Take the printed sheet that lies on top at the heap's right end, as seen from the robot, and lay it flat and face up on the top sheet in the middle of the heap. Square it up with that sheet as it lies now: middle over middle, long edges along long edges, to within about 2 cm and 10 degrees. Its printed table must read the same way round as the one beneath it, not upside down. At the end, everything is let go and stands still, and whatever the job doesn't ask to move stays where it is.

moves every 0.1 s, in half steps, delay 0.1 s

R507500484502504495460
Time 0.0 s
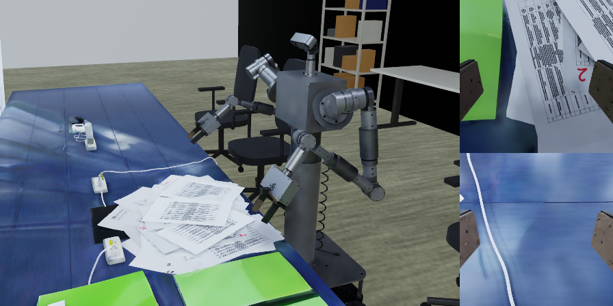C520 R446683796426562474467500594078e585660845 L525683588447582480465499594078e635675623

R514504471504510488460 L505502496
R524506443505516481475 L505502496
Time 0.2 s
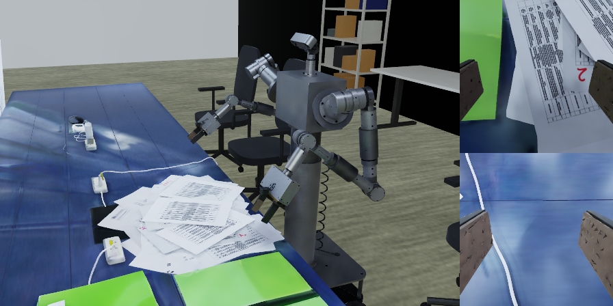C520 R446683795427564477469500595051e583662841 L525683588447582480465499594078e635675623

R532508420506522474491 L504502498
R537508407506526467500 L504502498
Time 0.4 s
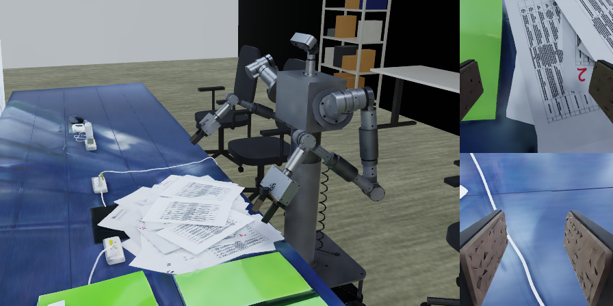C520 R450684788432571484476500597037e579668828 L525683588447582480465499594078e635675623

R541510399505526465500e404542371 L504502498
R542514396503526466500e397528397
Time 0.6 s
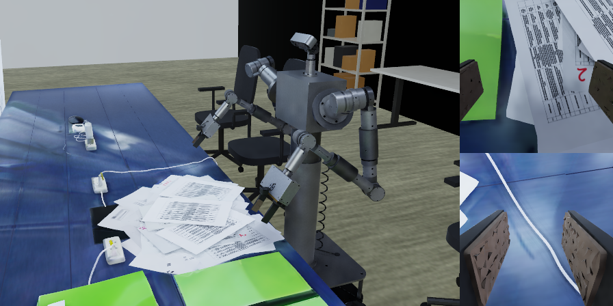C520 R454684777440579492487500599035e571672813 L525683588447582480465499594078e635675623

R541514395503524466500
R520506438501512480500e437508446 Le500500500
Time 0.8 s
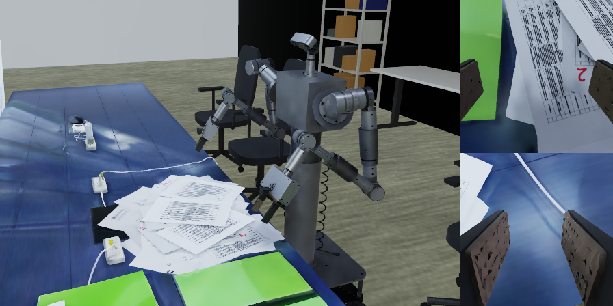C520 R458686767450586499497500600035e561675802 L525683588447582480465499594078e635675623

R522508437499514481500e437504461
R516512461500512485500e450504477 Le500500500
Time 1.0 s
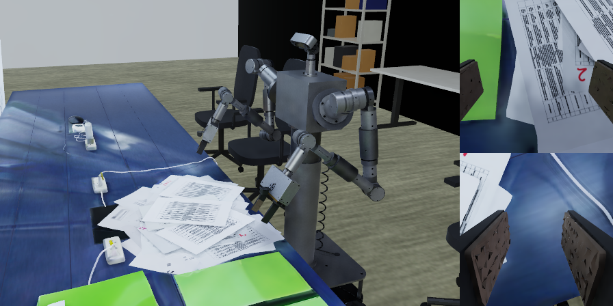C520 R461687759456590500502501600035e555675795 L525683588447582480465499594078e635675623

R525512440500512478500
R537524416498524468500
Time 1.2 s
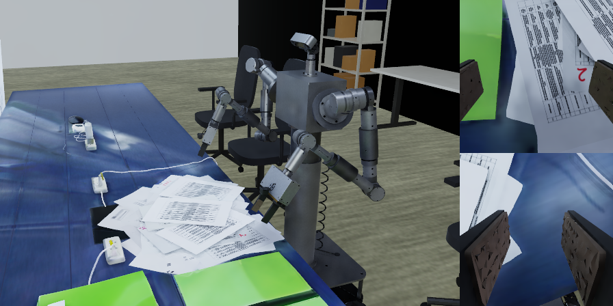C520 R463688754462593502507501600035e549675791 L525683588447582480465499594078e635675623

R524514438497514482500e453494470 Le500500500
R522512439497514482500e444496480
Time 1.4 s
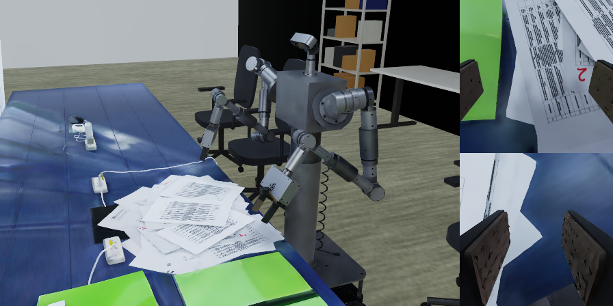C520 R467690745472596503515501599035e545673784 L525683588447582480465499594078e635675623

R516514459500510485500e459496484 Le500500500
R522516448497510482500
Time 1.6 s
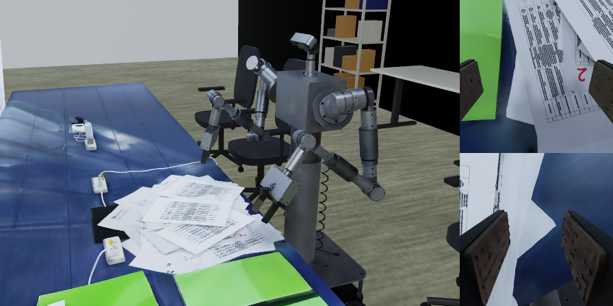C520 R469691740478597504521501598035e540673782 L525683588447582480465499594078e635675623

R516516465497510486500e475494486 Le500500500
R523520452497512482500e470492484
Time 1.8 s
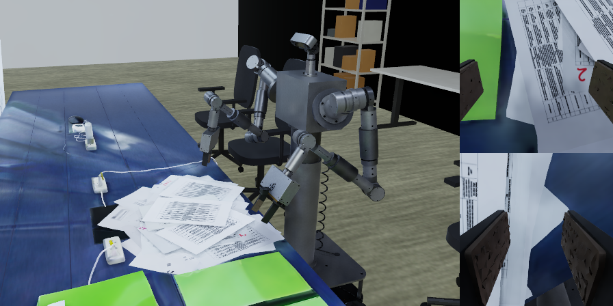C520 R470692735484599503525501597035e537672779 L525683588447582480465499594078e635675623

R524528443495516478500
R523532445494512481500
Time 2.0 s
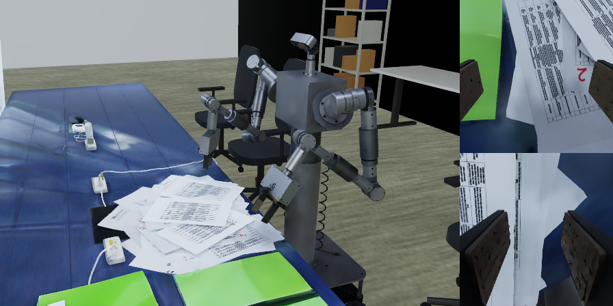C520 R472695730490600502530501595035e535671778 L525683588447582480465499594078e635675623

R519526462497510486500e480500499
R514520475498506490500e469508515
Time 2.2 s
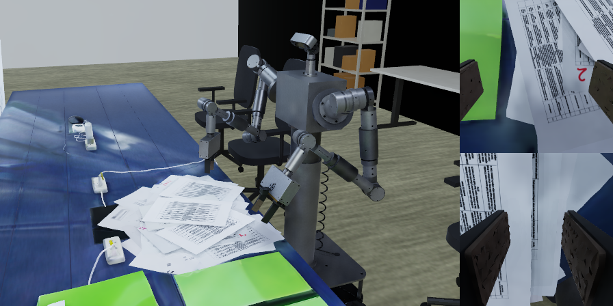C520 R475698724497600500535501594035e534669775 L525683588447582480465499594078e635675623

R504510490
R501506502
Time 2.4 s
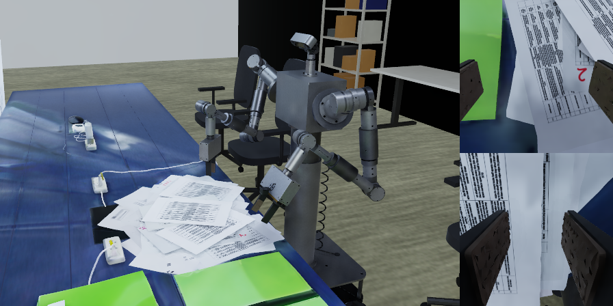C520 R476699721499600500536501593035e532670776 L525683588447582480465499594078e635675623

R501504502
hold
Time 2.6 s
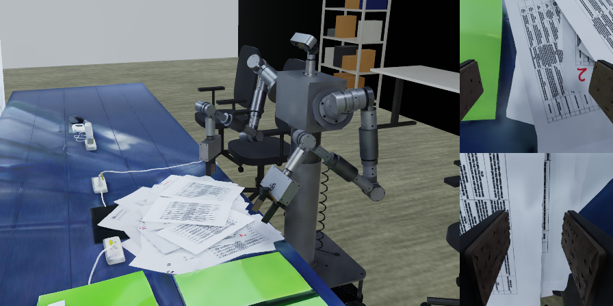C520 R476699721500600500536501593035e532670776 L525683588447582480465499594078e635675623

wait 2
R504516505
R505532507
R505536507e491518536
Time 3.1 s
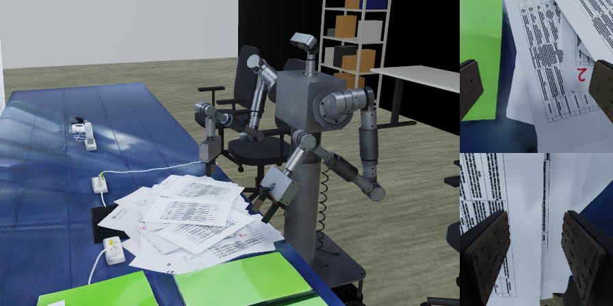C520 R476701722500600499536501593035e532671777 L525683588447582480465499594078e635675623

R505534507e483518542
R503526507
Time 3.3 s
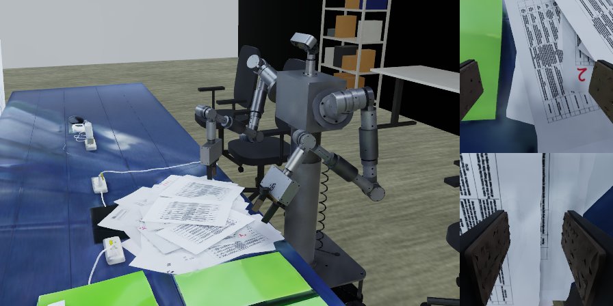C520 R477705722500600499536501593035e531672780 L525683588447582480465499594078e635675623

R501520508
R502512504
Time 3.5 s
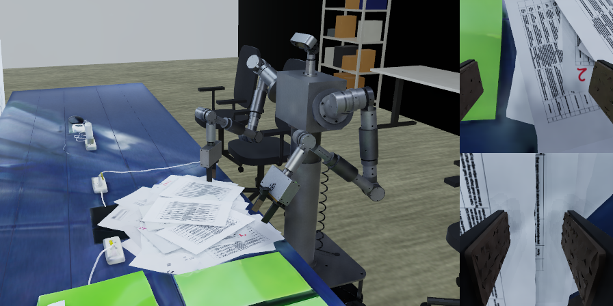C520 R477708723499600500536501593035e531673783 L525683588447582480465499594078e635675623

R503504501e488504513
Re487504512
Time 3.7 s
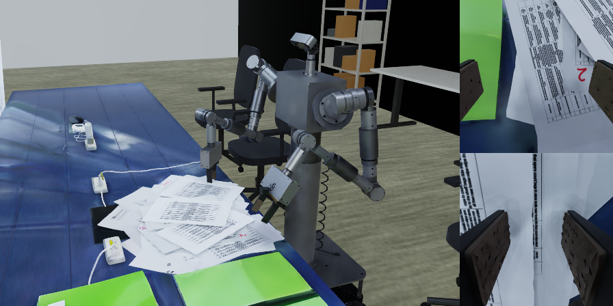C520 R477708723500600499536501593035e531674784 L525683588447582480465499594078e635675623

hold
hold
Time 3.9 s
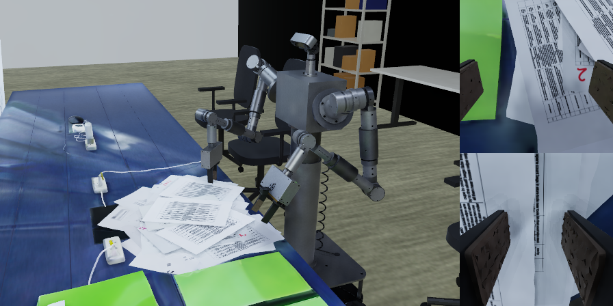C520 R478709723500600499536501593035e530674785 L525683588447582480465499594078e635675623

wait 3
R500502500
R500504500
R500506500
R500506500e480506519
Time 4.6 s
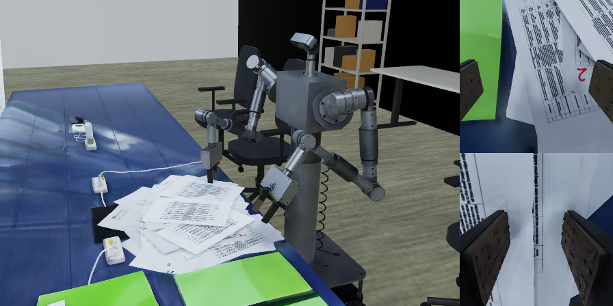C520 R478709723500600499536501593035e530674785 L525683588447582480465499594078e635675623

R500506500e474506521
R498506501
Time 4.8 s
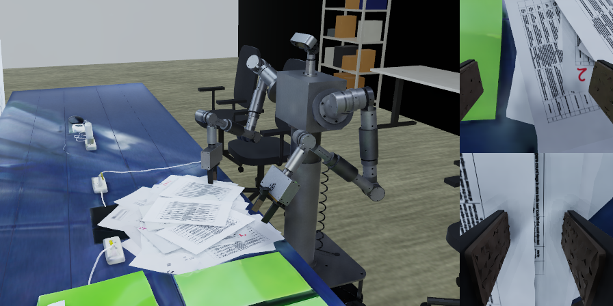C520 R478710723500600499536501593035e528674787 L525683588447582480465499594078e635675623

R498506501
R500506500
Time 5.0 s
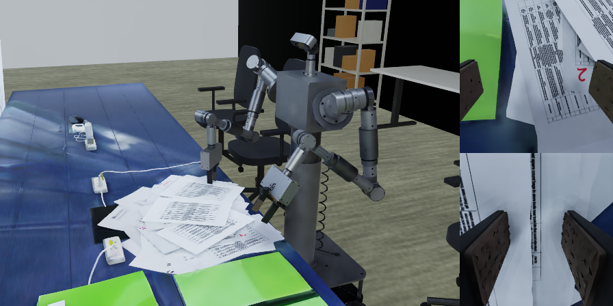C520 R477710724500600500536500593035e527675788 L525683588447582480465499594078e635675623

R500506500
R500500500
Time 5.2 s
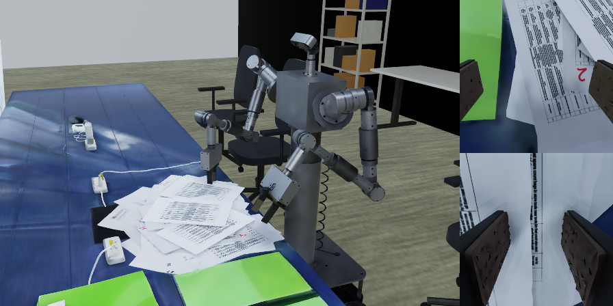C520 R477711723500600500536501593034e527675788 L525683588447582480465499594078e635675623

R500500500
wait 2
R500500500500500500466
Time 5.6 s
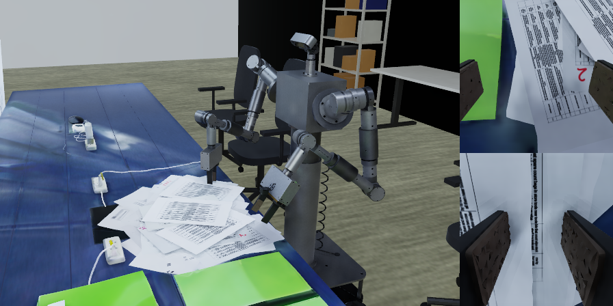C520 R477711723499600500536501593034e527675788 L525683588447582480465499594078e635675623

R500500500500500500466
R501502502500500500485
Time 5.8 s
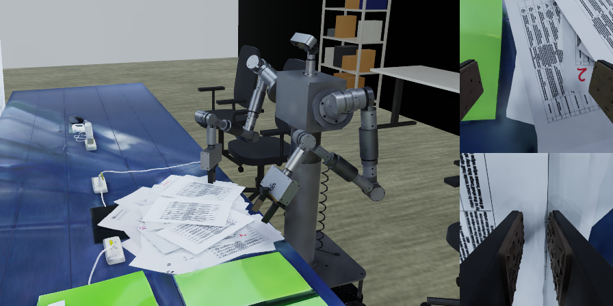C520 R477711723499600499536501593012e527675788 L525683588447582480465499594078e635675623

R500502500500500500493
R500502500500500500493
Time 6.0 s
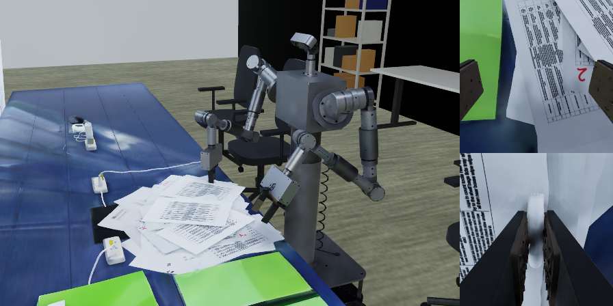C520 R477711723499600499536501593008e527675788 L525683588447582480465499594078e635675623

R500502500500500500493
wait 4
R505486511
R508470520498500501493
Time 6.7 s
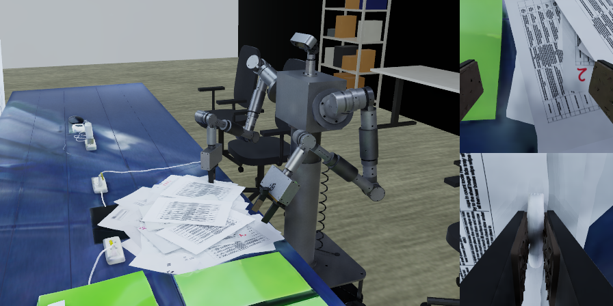C520 R478710723500600499536501593008e527675788 L525683588447582480465499594078e635675623

R510440524489500505493
R509414527483500507493
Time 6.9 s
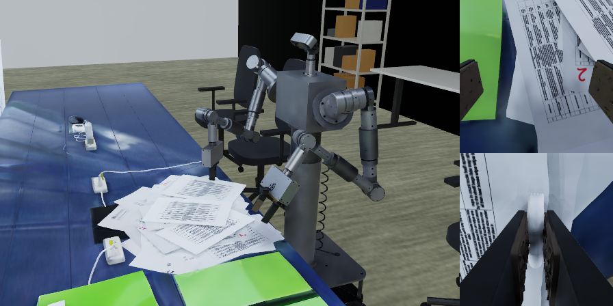C520 R479706726499600497536503593008e528675789 L525683588447582480465499594078e635675623

R508398520476500510493e491504519
R505388511469500513493e489504515
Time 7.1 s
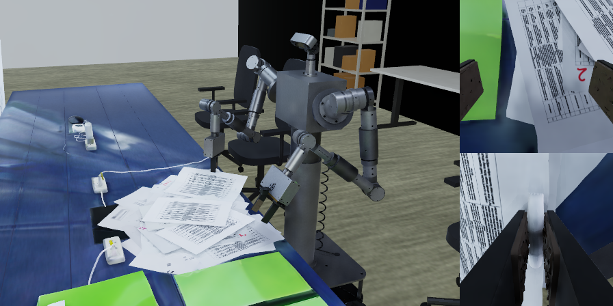C520 R480696728496599490536511593008e528676791 L525683588447582480465499594078e635675623

R497388499470500510493
R492386486470500510493
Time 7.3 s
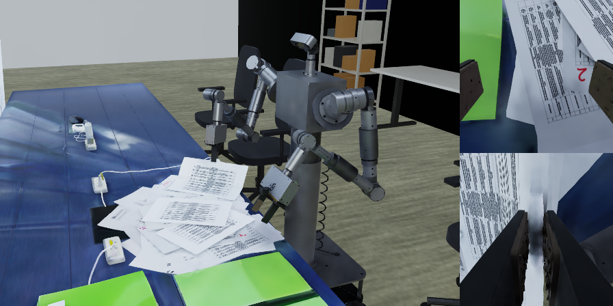C520 R480684729492597478535523591008e527676792 L525683588447582480465499594078e635675623

R486388471470496512493
R485392459470494512493
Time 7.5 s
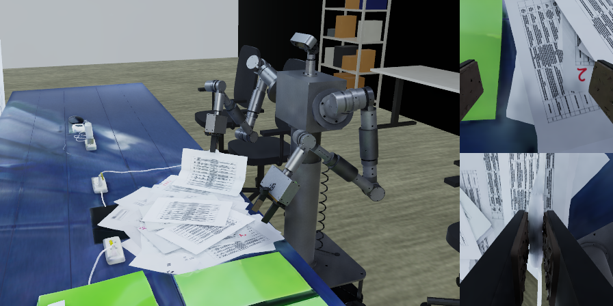C520 R479672727488594468534535588008e524674788 L525683588447582480465499594078e635675623

R482406436470496512493
R479420418471494510493e467478466
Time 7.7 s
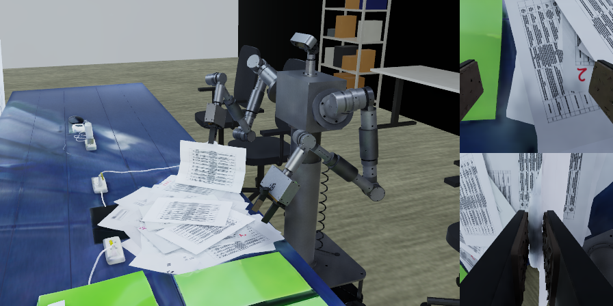C520 R477660722484589457530546584008e521672783 L525683588447582480465499594078e635675623

R478438405475492508493e468482474
R475452398477492507493
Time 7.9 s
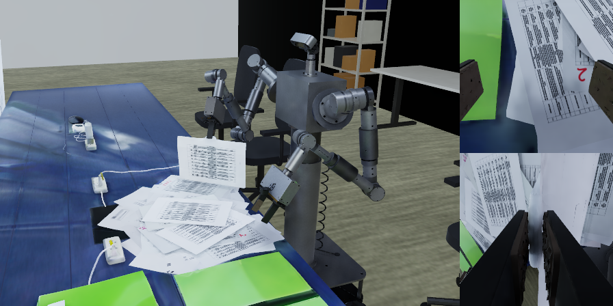C520 R475652713483583448526555579008e519670779 L525683588447582480465499594078e635675623

R475472391477492507493
R477486386477492507493
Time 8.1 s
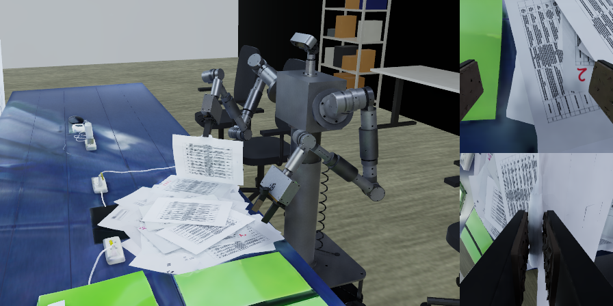C520 R472648701482578440522563575008e517668777 L525683588447582480465499594078e635675623

R475492387478492505493e486498502
R475494387480492504493e473496502
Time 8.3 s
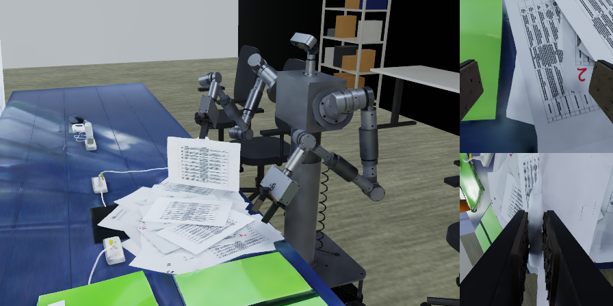C520 R469647689482572433519569570008e518667775 L525683588447582480465499594078e635675623

R474498390484492504493
R474498390486494503493
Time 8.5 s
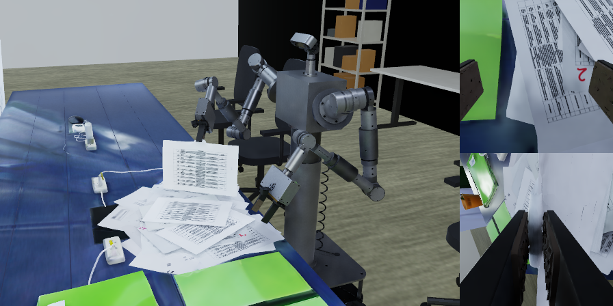C520 R466646677483567428516574565008e515666775 L525683588447582480465499594078e635675623

R475500387488494503493
R475502387492494501493e459470474
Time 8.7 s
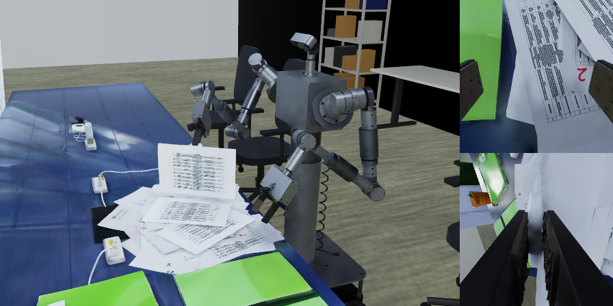C520 R463646665484563424513578562008e513664772 L525683588447582480465499594078e635675623

R477506393494496500493e453466474
R477506397494496502493
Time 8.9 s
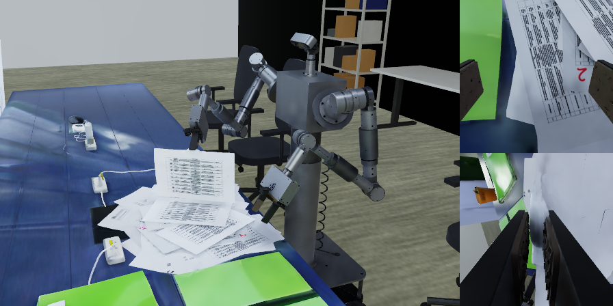C520 R461647652486561422512580559008e510661768 L525683588447582480465499594078e635675623

R477506408496496502493
R483508416496496500493
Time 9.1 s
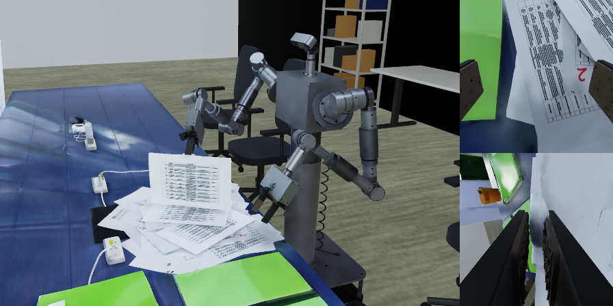C520 R458648642486559421510581558008e506657765 L525683588447582480465499594078e635675623

R486508428
R487506436
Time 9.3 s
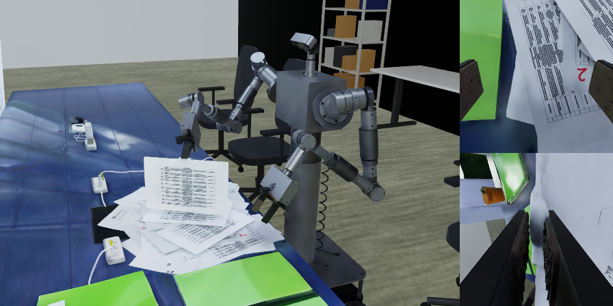C520 R456648633487558420510582557008e504653761 L525683588447582480465499594078e635675623

R489504448e475470482
R491502458498498501493e476474488
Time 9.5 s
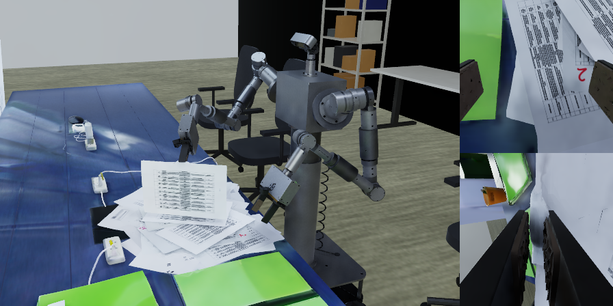C520 R455649627487558419510582557008e502649758 L525683588447582480465499594078e635675623

R492502469
R493502479
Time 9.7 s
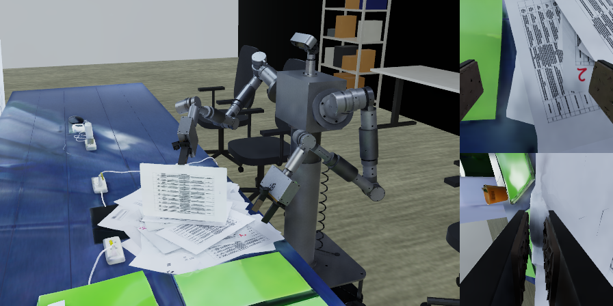C520 R455650622488557419509582556008e500647757 L525683588447582480465499594078e635675623

R498500490
hold
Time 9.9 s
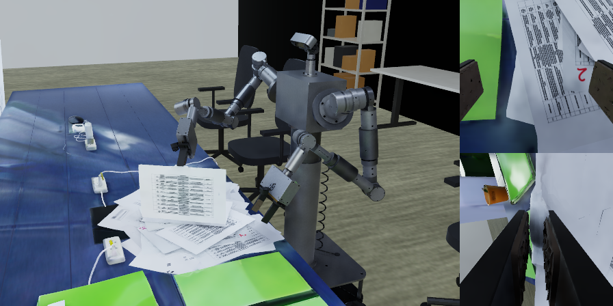C520 R454650620488557419509582556008e500645756 L525683588447582480465499594078e635675623

hold
hold
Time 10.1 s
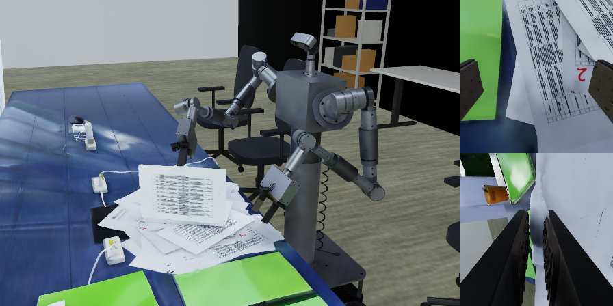C520 R454650620488557419509582556008e500645756 L525683588447582480465499594078e635675623

R502510510
R504522520501500502493
R508534540
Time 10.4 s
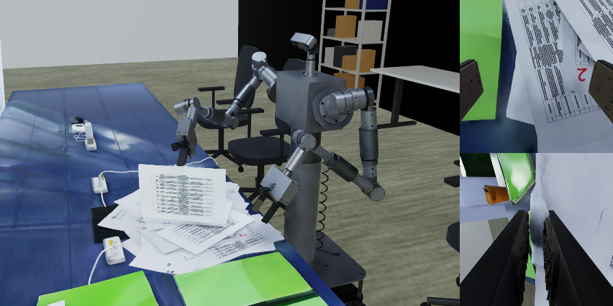C520 R454651622488557419509582556008e500647757 L525683588447582480465499594078e635675623

R509542559
R509548570
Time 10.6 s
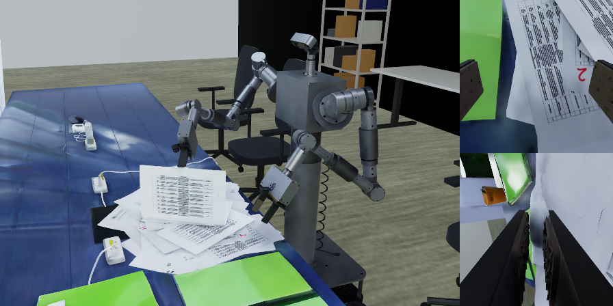C520 R454654627487557419508582556008e502651761 L525683588447582480465499594078e635675623

R511552573
R510556572
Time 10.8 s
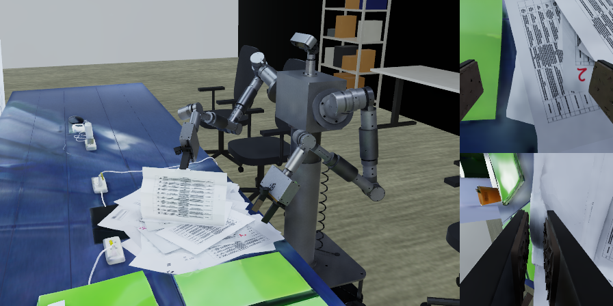C520 R455659634487557419508582556008e505658766 L525683588447582480465499594078e635675623

R509562570e526552567
R509568570e524548570
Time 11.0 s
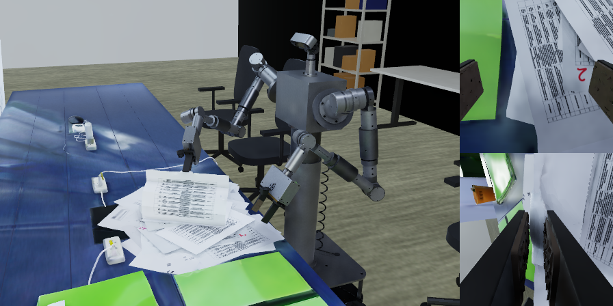C520 R457665642487557419508582556008e509663773 L525683588447582480465499594078e635675623

R510566567
R509568563
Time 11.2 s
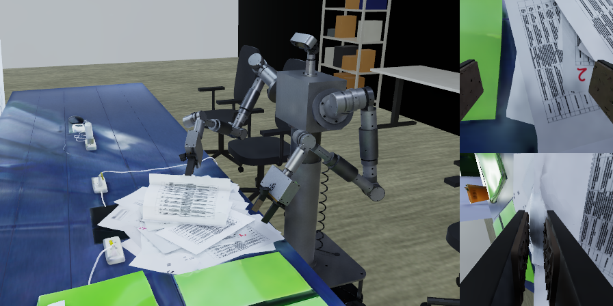C520 R458672649487557419508582556008e512668780 L525683588447582480465499594078e635675623

R509572559
R508576555
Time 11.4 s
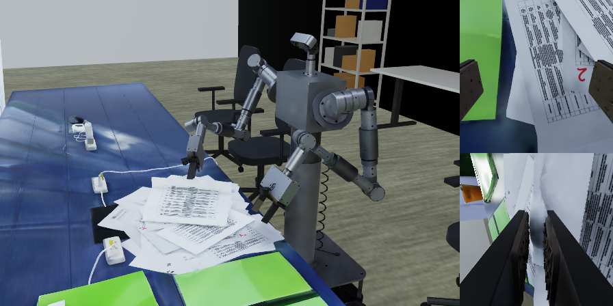C520 R459679655487557419508582556008e516672786 L525683588447582480465499594078e635675623

R506580552
R508570555
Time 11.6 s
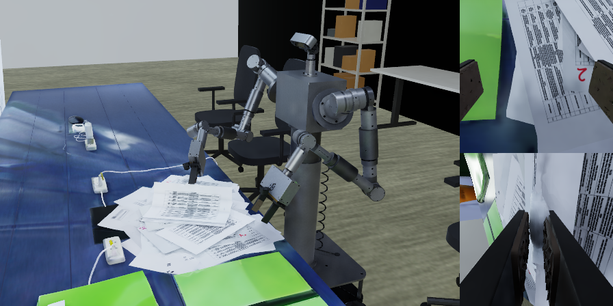C520 R460687661487557419508582556008e520675792 L525683588447582480465499594078e635675623

R511562563
R508558551506500500493
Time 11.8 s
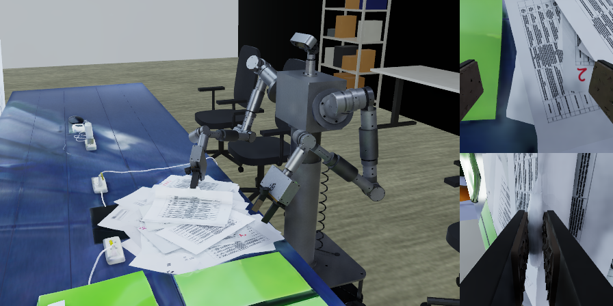C520 R461694667487557419508582556008e524677797 L525683588447582480465499594078e635675623

R504556537513500499493
R502538516523500497493
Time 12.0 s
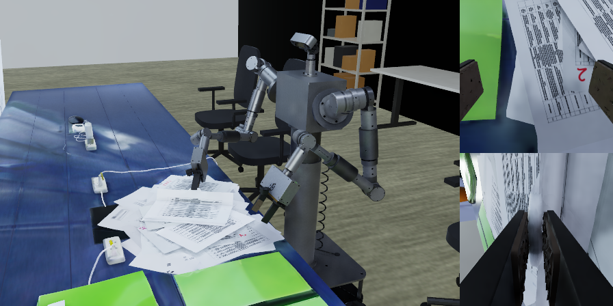C520 R461697671487557419509582556008e525678800 L525683588447582480465499594078e635675623

R502526504529498497493
R501516497527498498492
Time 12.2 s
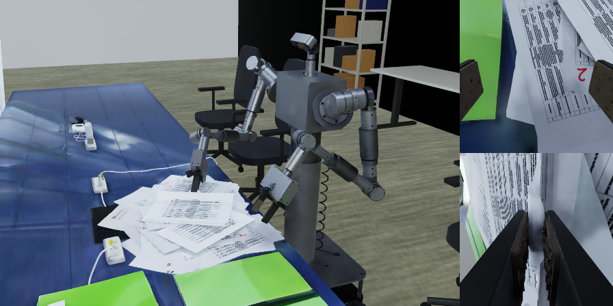C520 R461701672488564425510576564009e523677799 L525683588447582480465499594078e635675623

R498510494523500497492
R498508496516500498492
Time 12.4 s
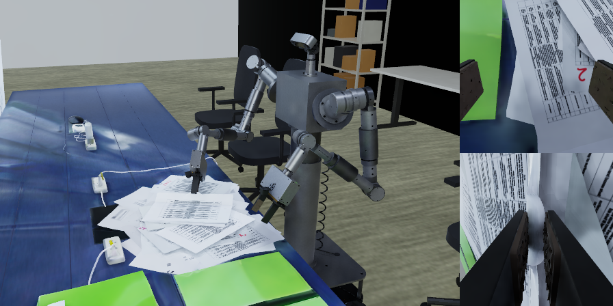C520 R461702672489571431510570571009e519676795 L525683588447582480465499594078e635675623

R501506497513500499492
R502504499506500500492
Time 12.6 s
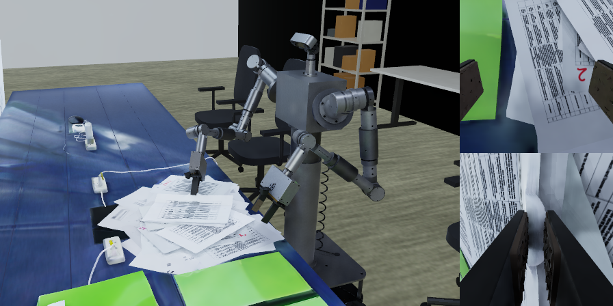C520 R461704672489576436511565575008e517675793 L525683588447582480465499594078e635675623

hold
hold
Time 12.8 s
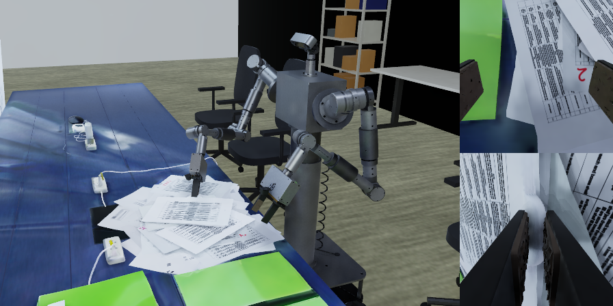C520 R461705672490578438511563577008e516674792 L525683588447582480465499594078e635675623

hold
hold
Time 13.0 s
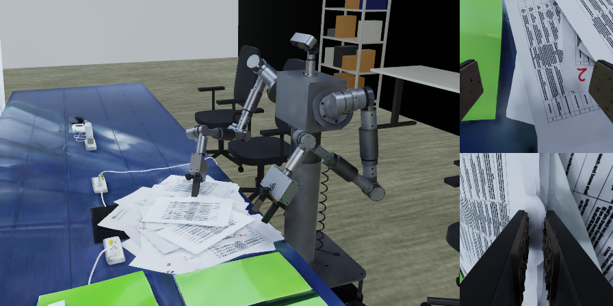C520 R461705672490578438511563577008e516674792 L525683588447582480465499594078e635675623

hold
R500500500500500500515
R500500500500500500515
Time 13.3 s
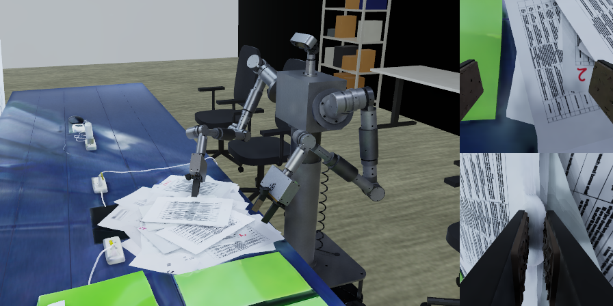C520 R461705672490578438511563577012e516674792 L525683588447582480465499594078e635675623

R498500501500500500505
R500500500
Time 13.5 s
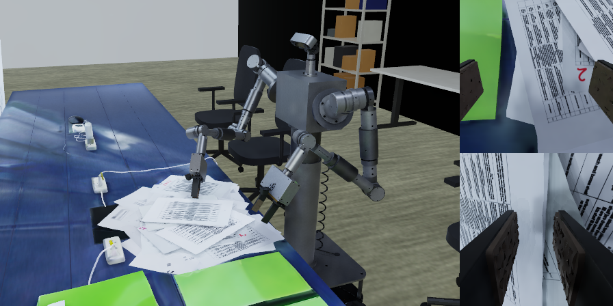C520 R461705672490578438511563577023e516674792 L525683588447582480465499594078e635675623

hold
hold
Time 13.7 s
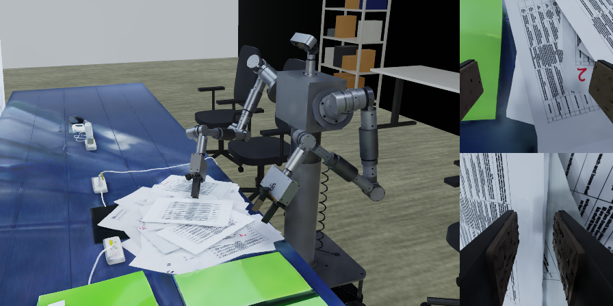C520 R461705672490578438511563577023e516674792 L525683588447582480465499594078e635675623

R502490514
R504478531
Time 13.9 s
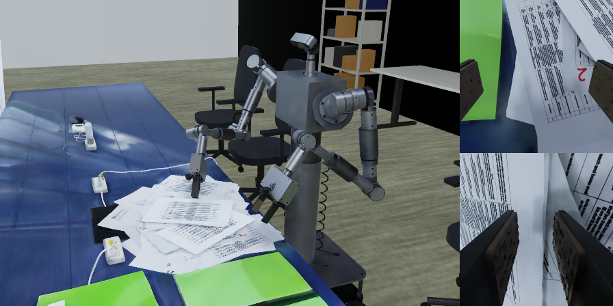C520 R462705672490577437511563577023e517674792 L525683588447582480465499594078e635675623

R507454553502500499500
R509438570506500498500
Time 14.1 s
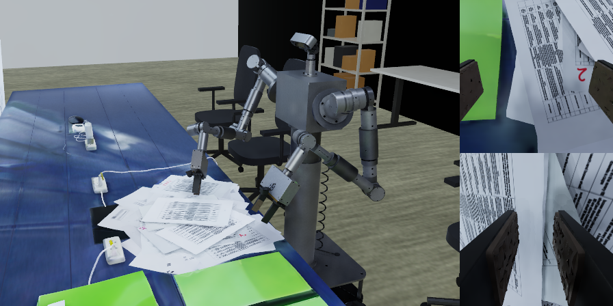C520 R463701676490577437511563577023e517675794 L525683588447582480465499594078e635675623

R509428570513500499500
R510426565519500499500
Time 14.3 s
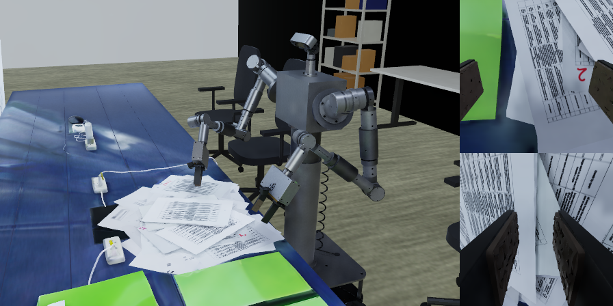C520 R464694684491580440512561579023e516675796 L525683588447582480465499594078e635675623

R506442545516500498500
R502458525511500500500
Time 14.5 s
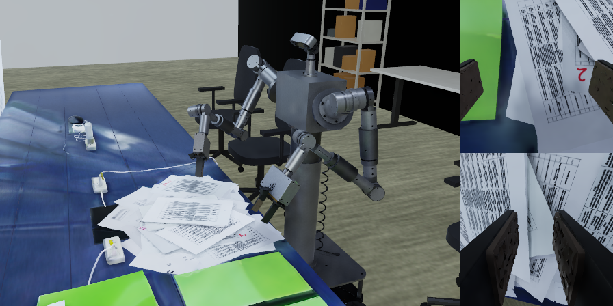C520 R465687690492583445512555582023e512674795 L525683588447582480465499594078e635675623

R500480511
R501496502
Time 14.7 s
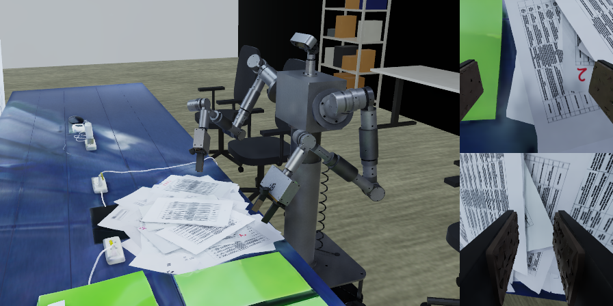C520 R465683692492585448512552584023e509673793 L525683588447582480465499594078e635675623

hold
hold
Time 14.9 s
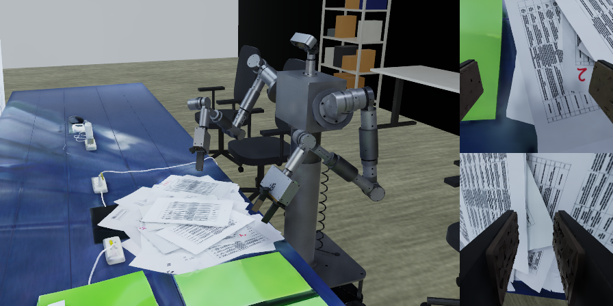C520 R465682692491585448512552584023e509673793 L525683588447582480465499594078e635675623

hold
hold
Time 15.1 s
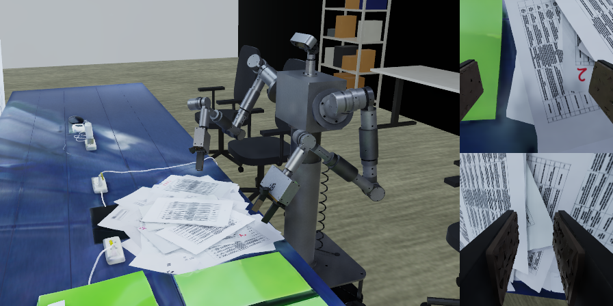C520 R465682693491585448512552584023e509673793 L525683588447582480465499594078e635675623

hold
hold
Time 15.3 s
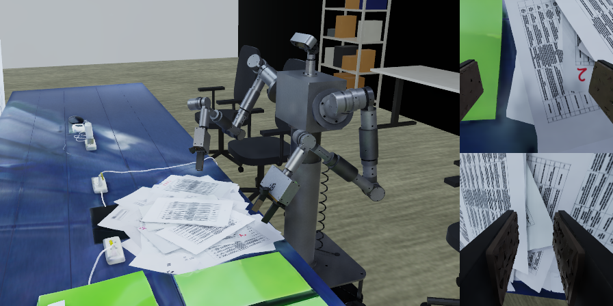C520 R465682693491585448512552584023e509673793 L525683588447582480465499594078e635675623

hold
hold
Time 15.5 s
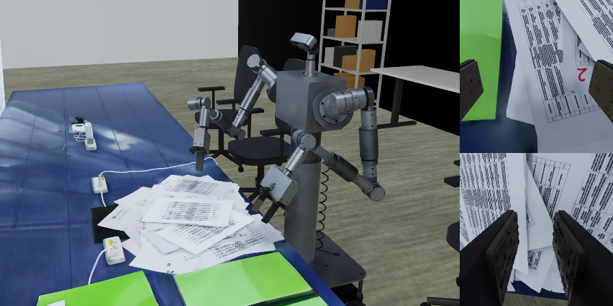C520 R465682693491585448512552584023e509673793 L525683588447582480465499594078e635675623

hold
hold
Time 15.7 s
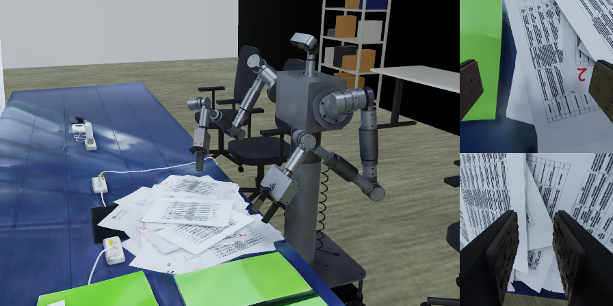C520 R465682693491585448512552584023e509673793 L525683588447582480465499594078e635675623

hold
hold
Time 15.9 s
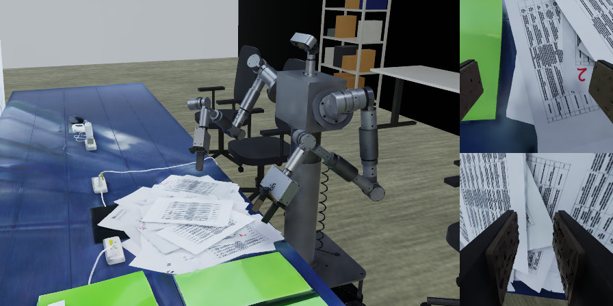C520 R465682693491585448512552584023e509673793 L525683588447582480465499594078e635675623

done
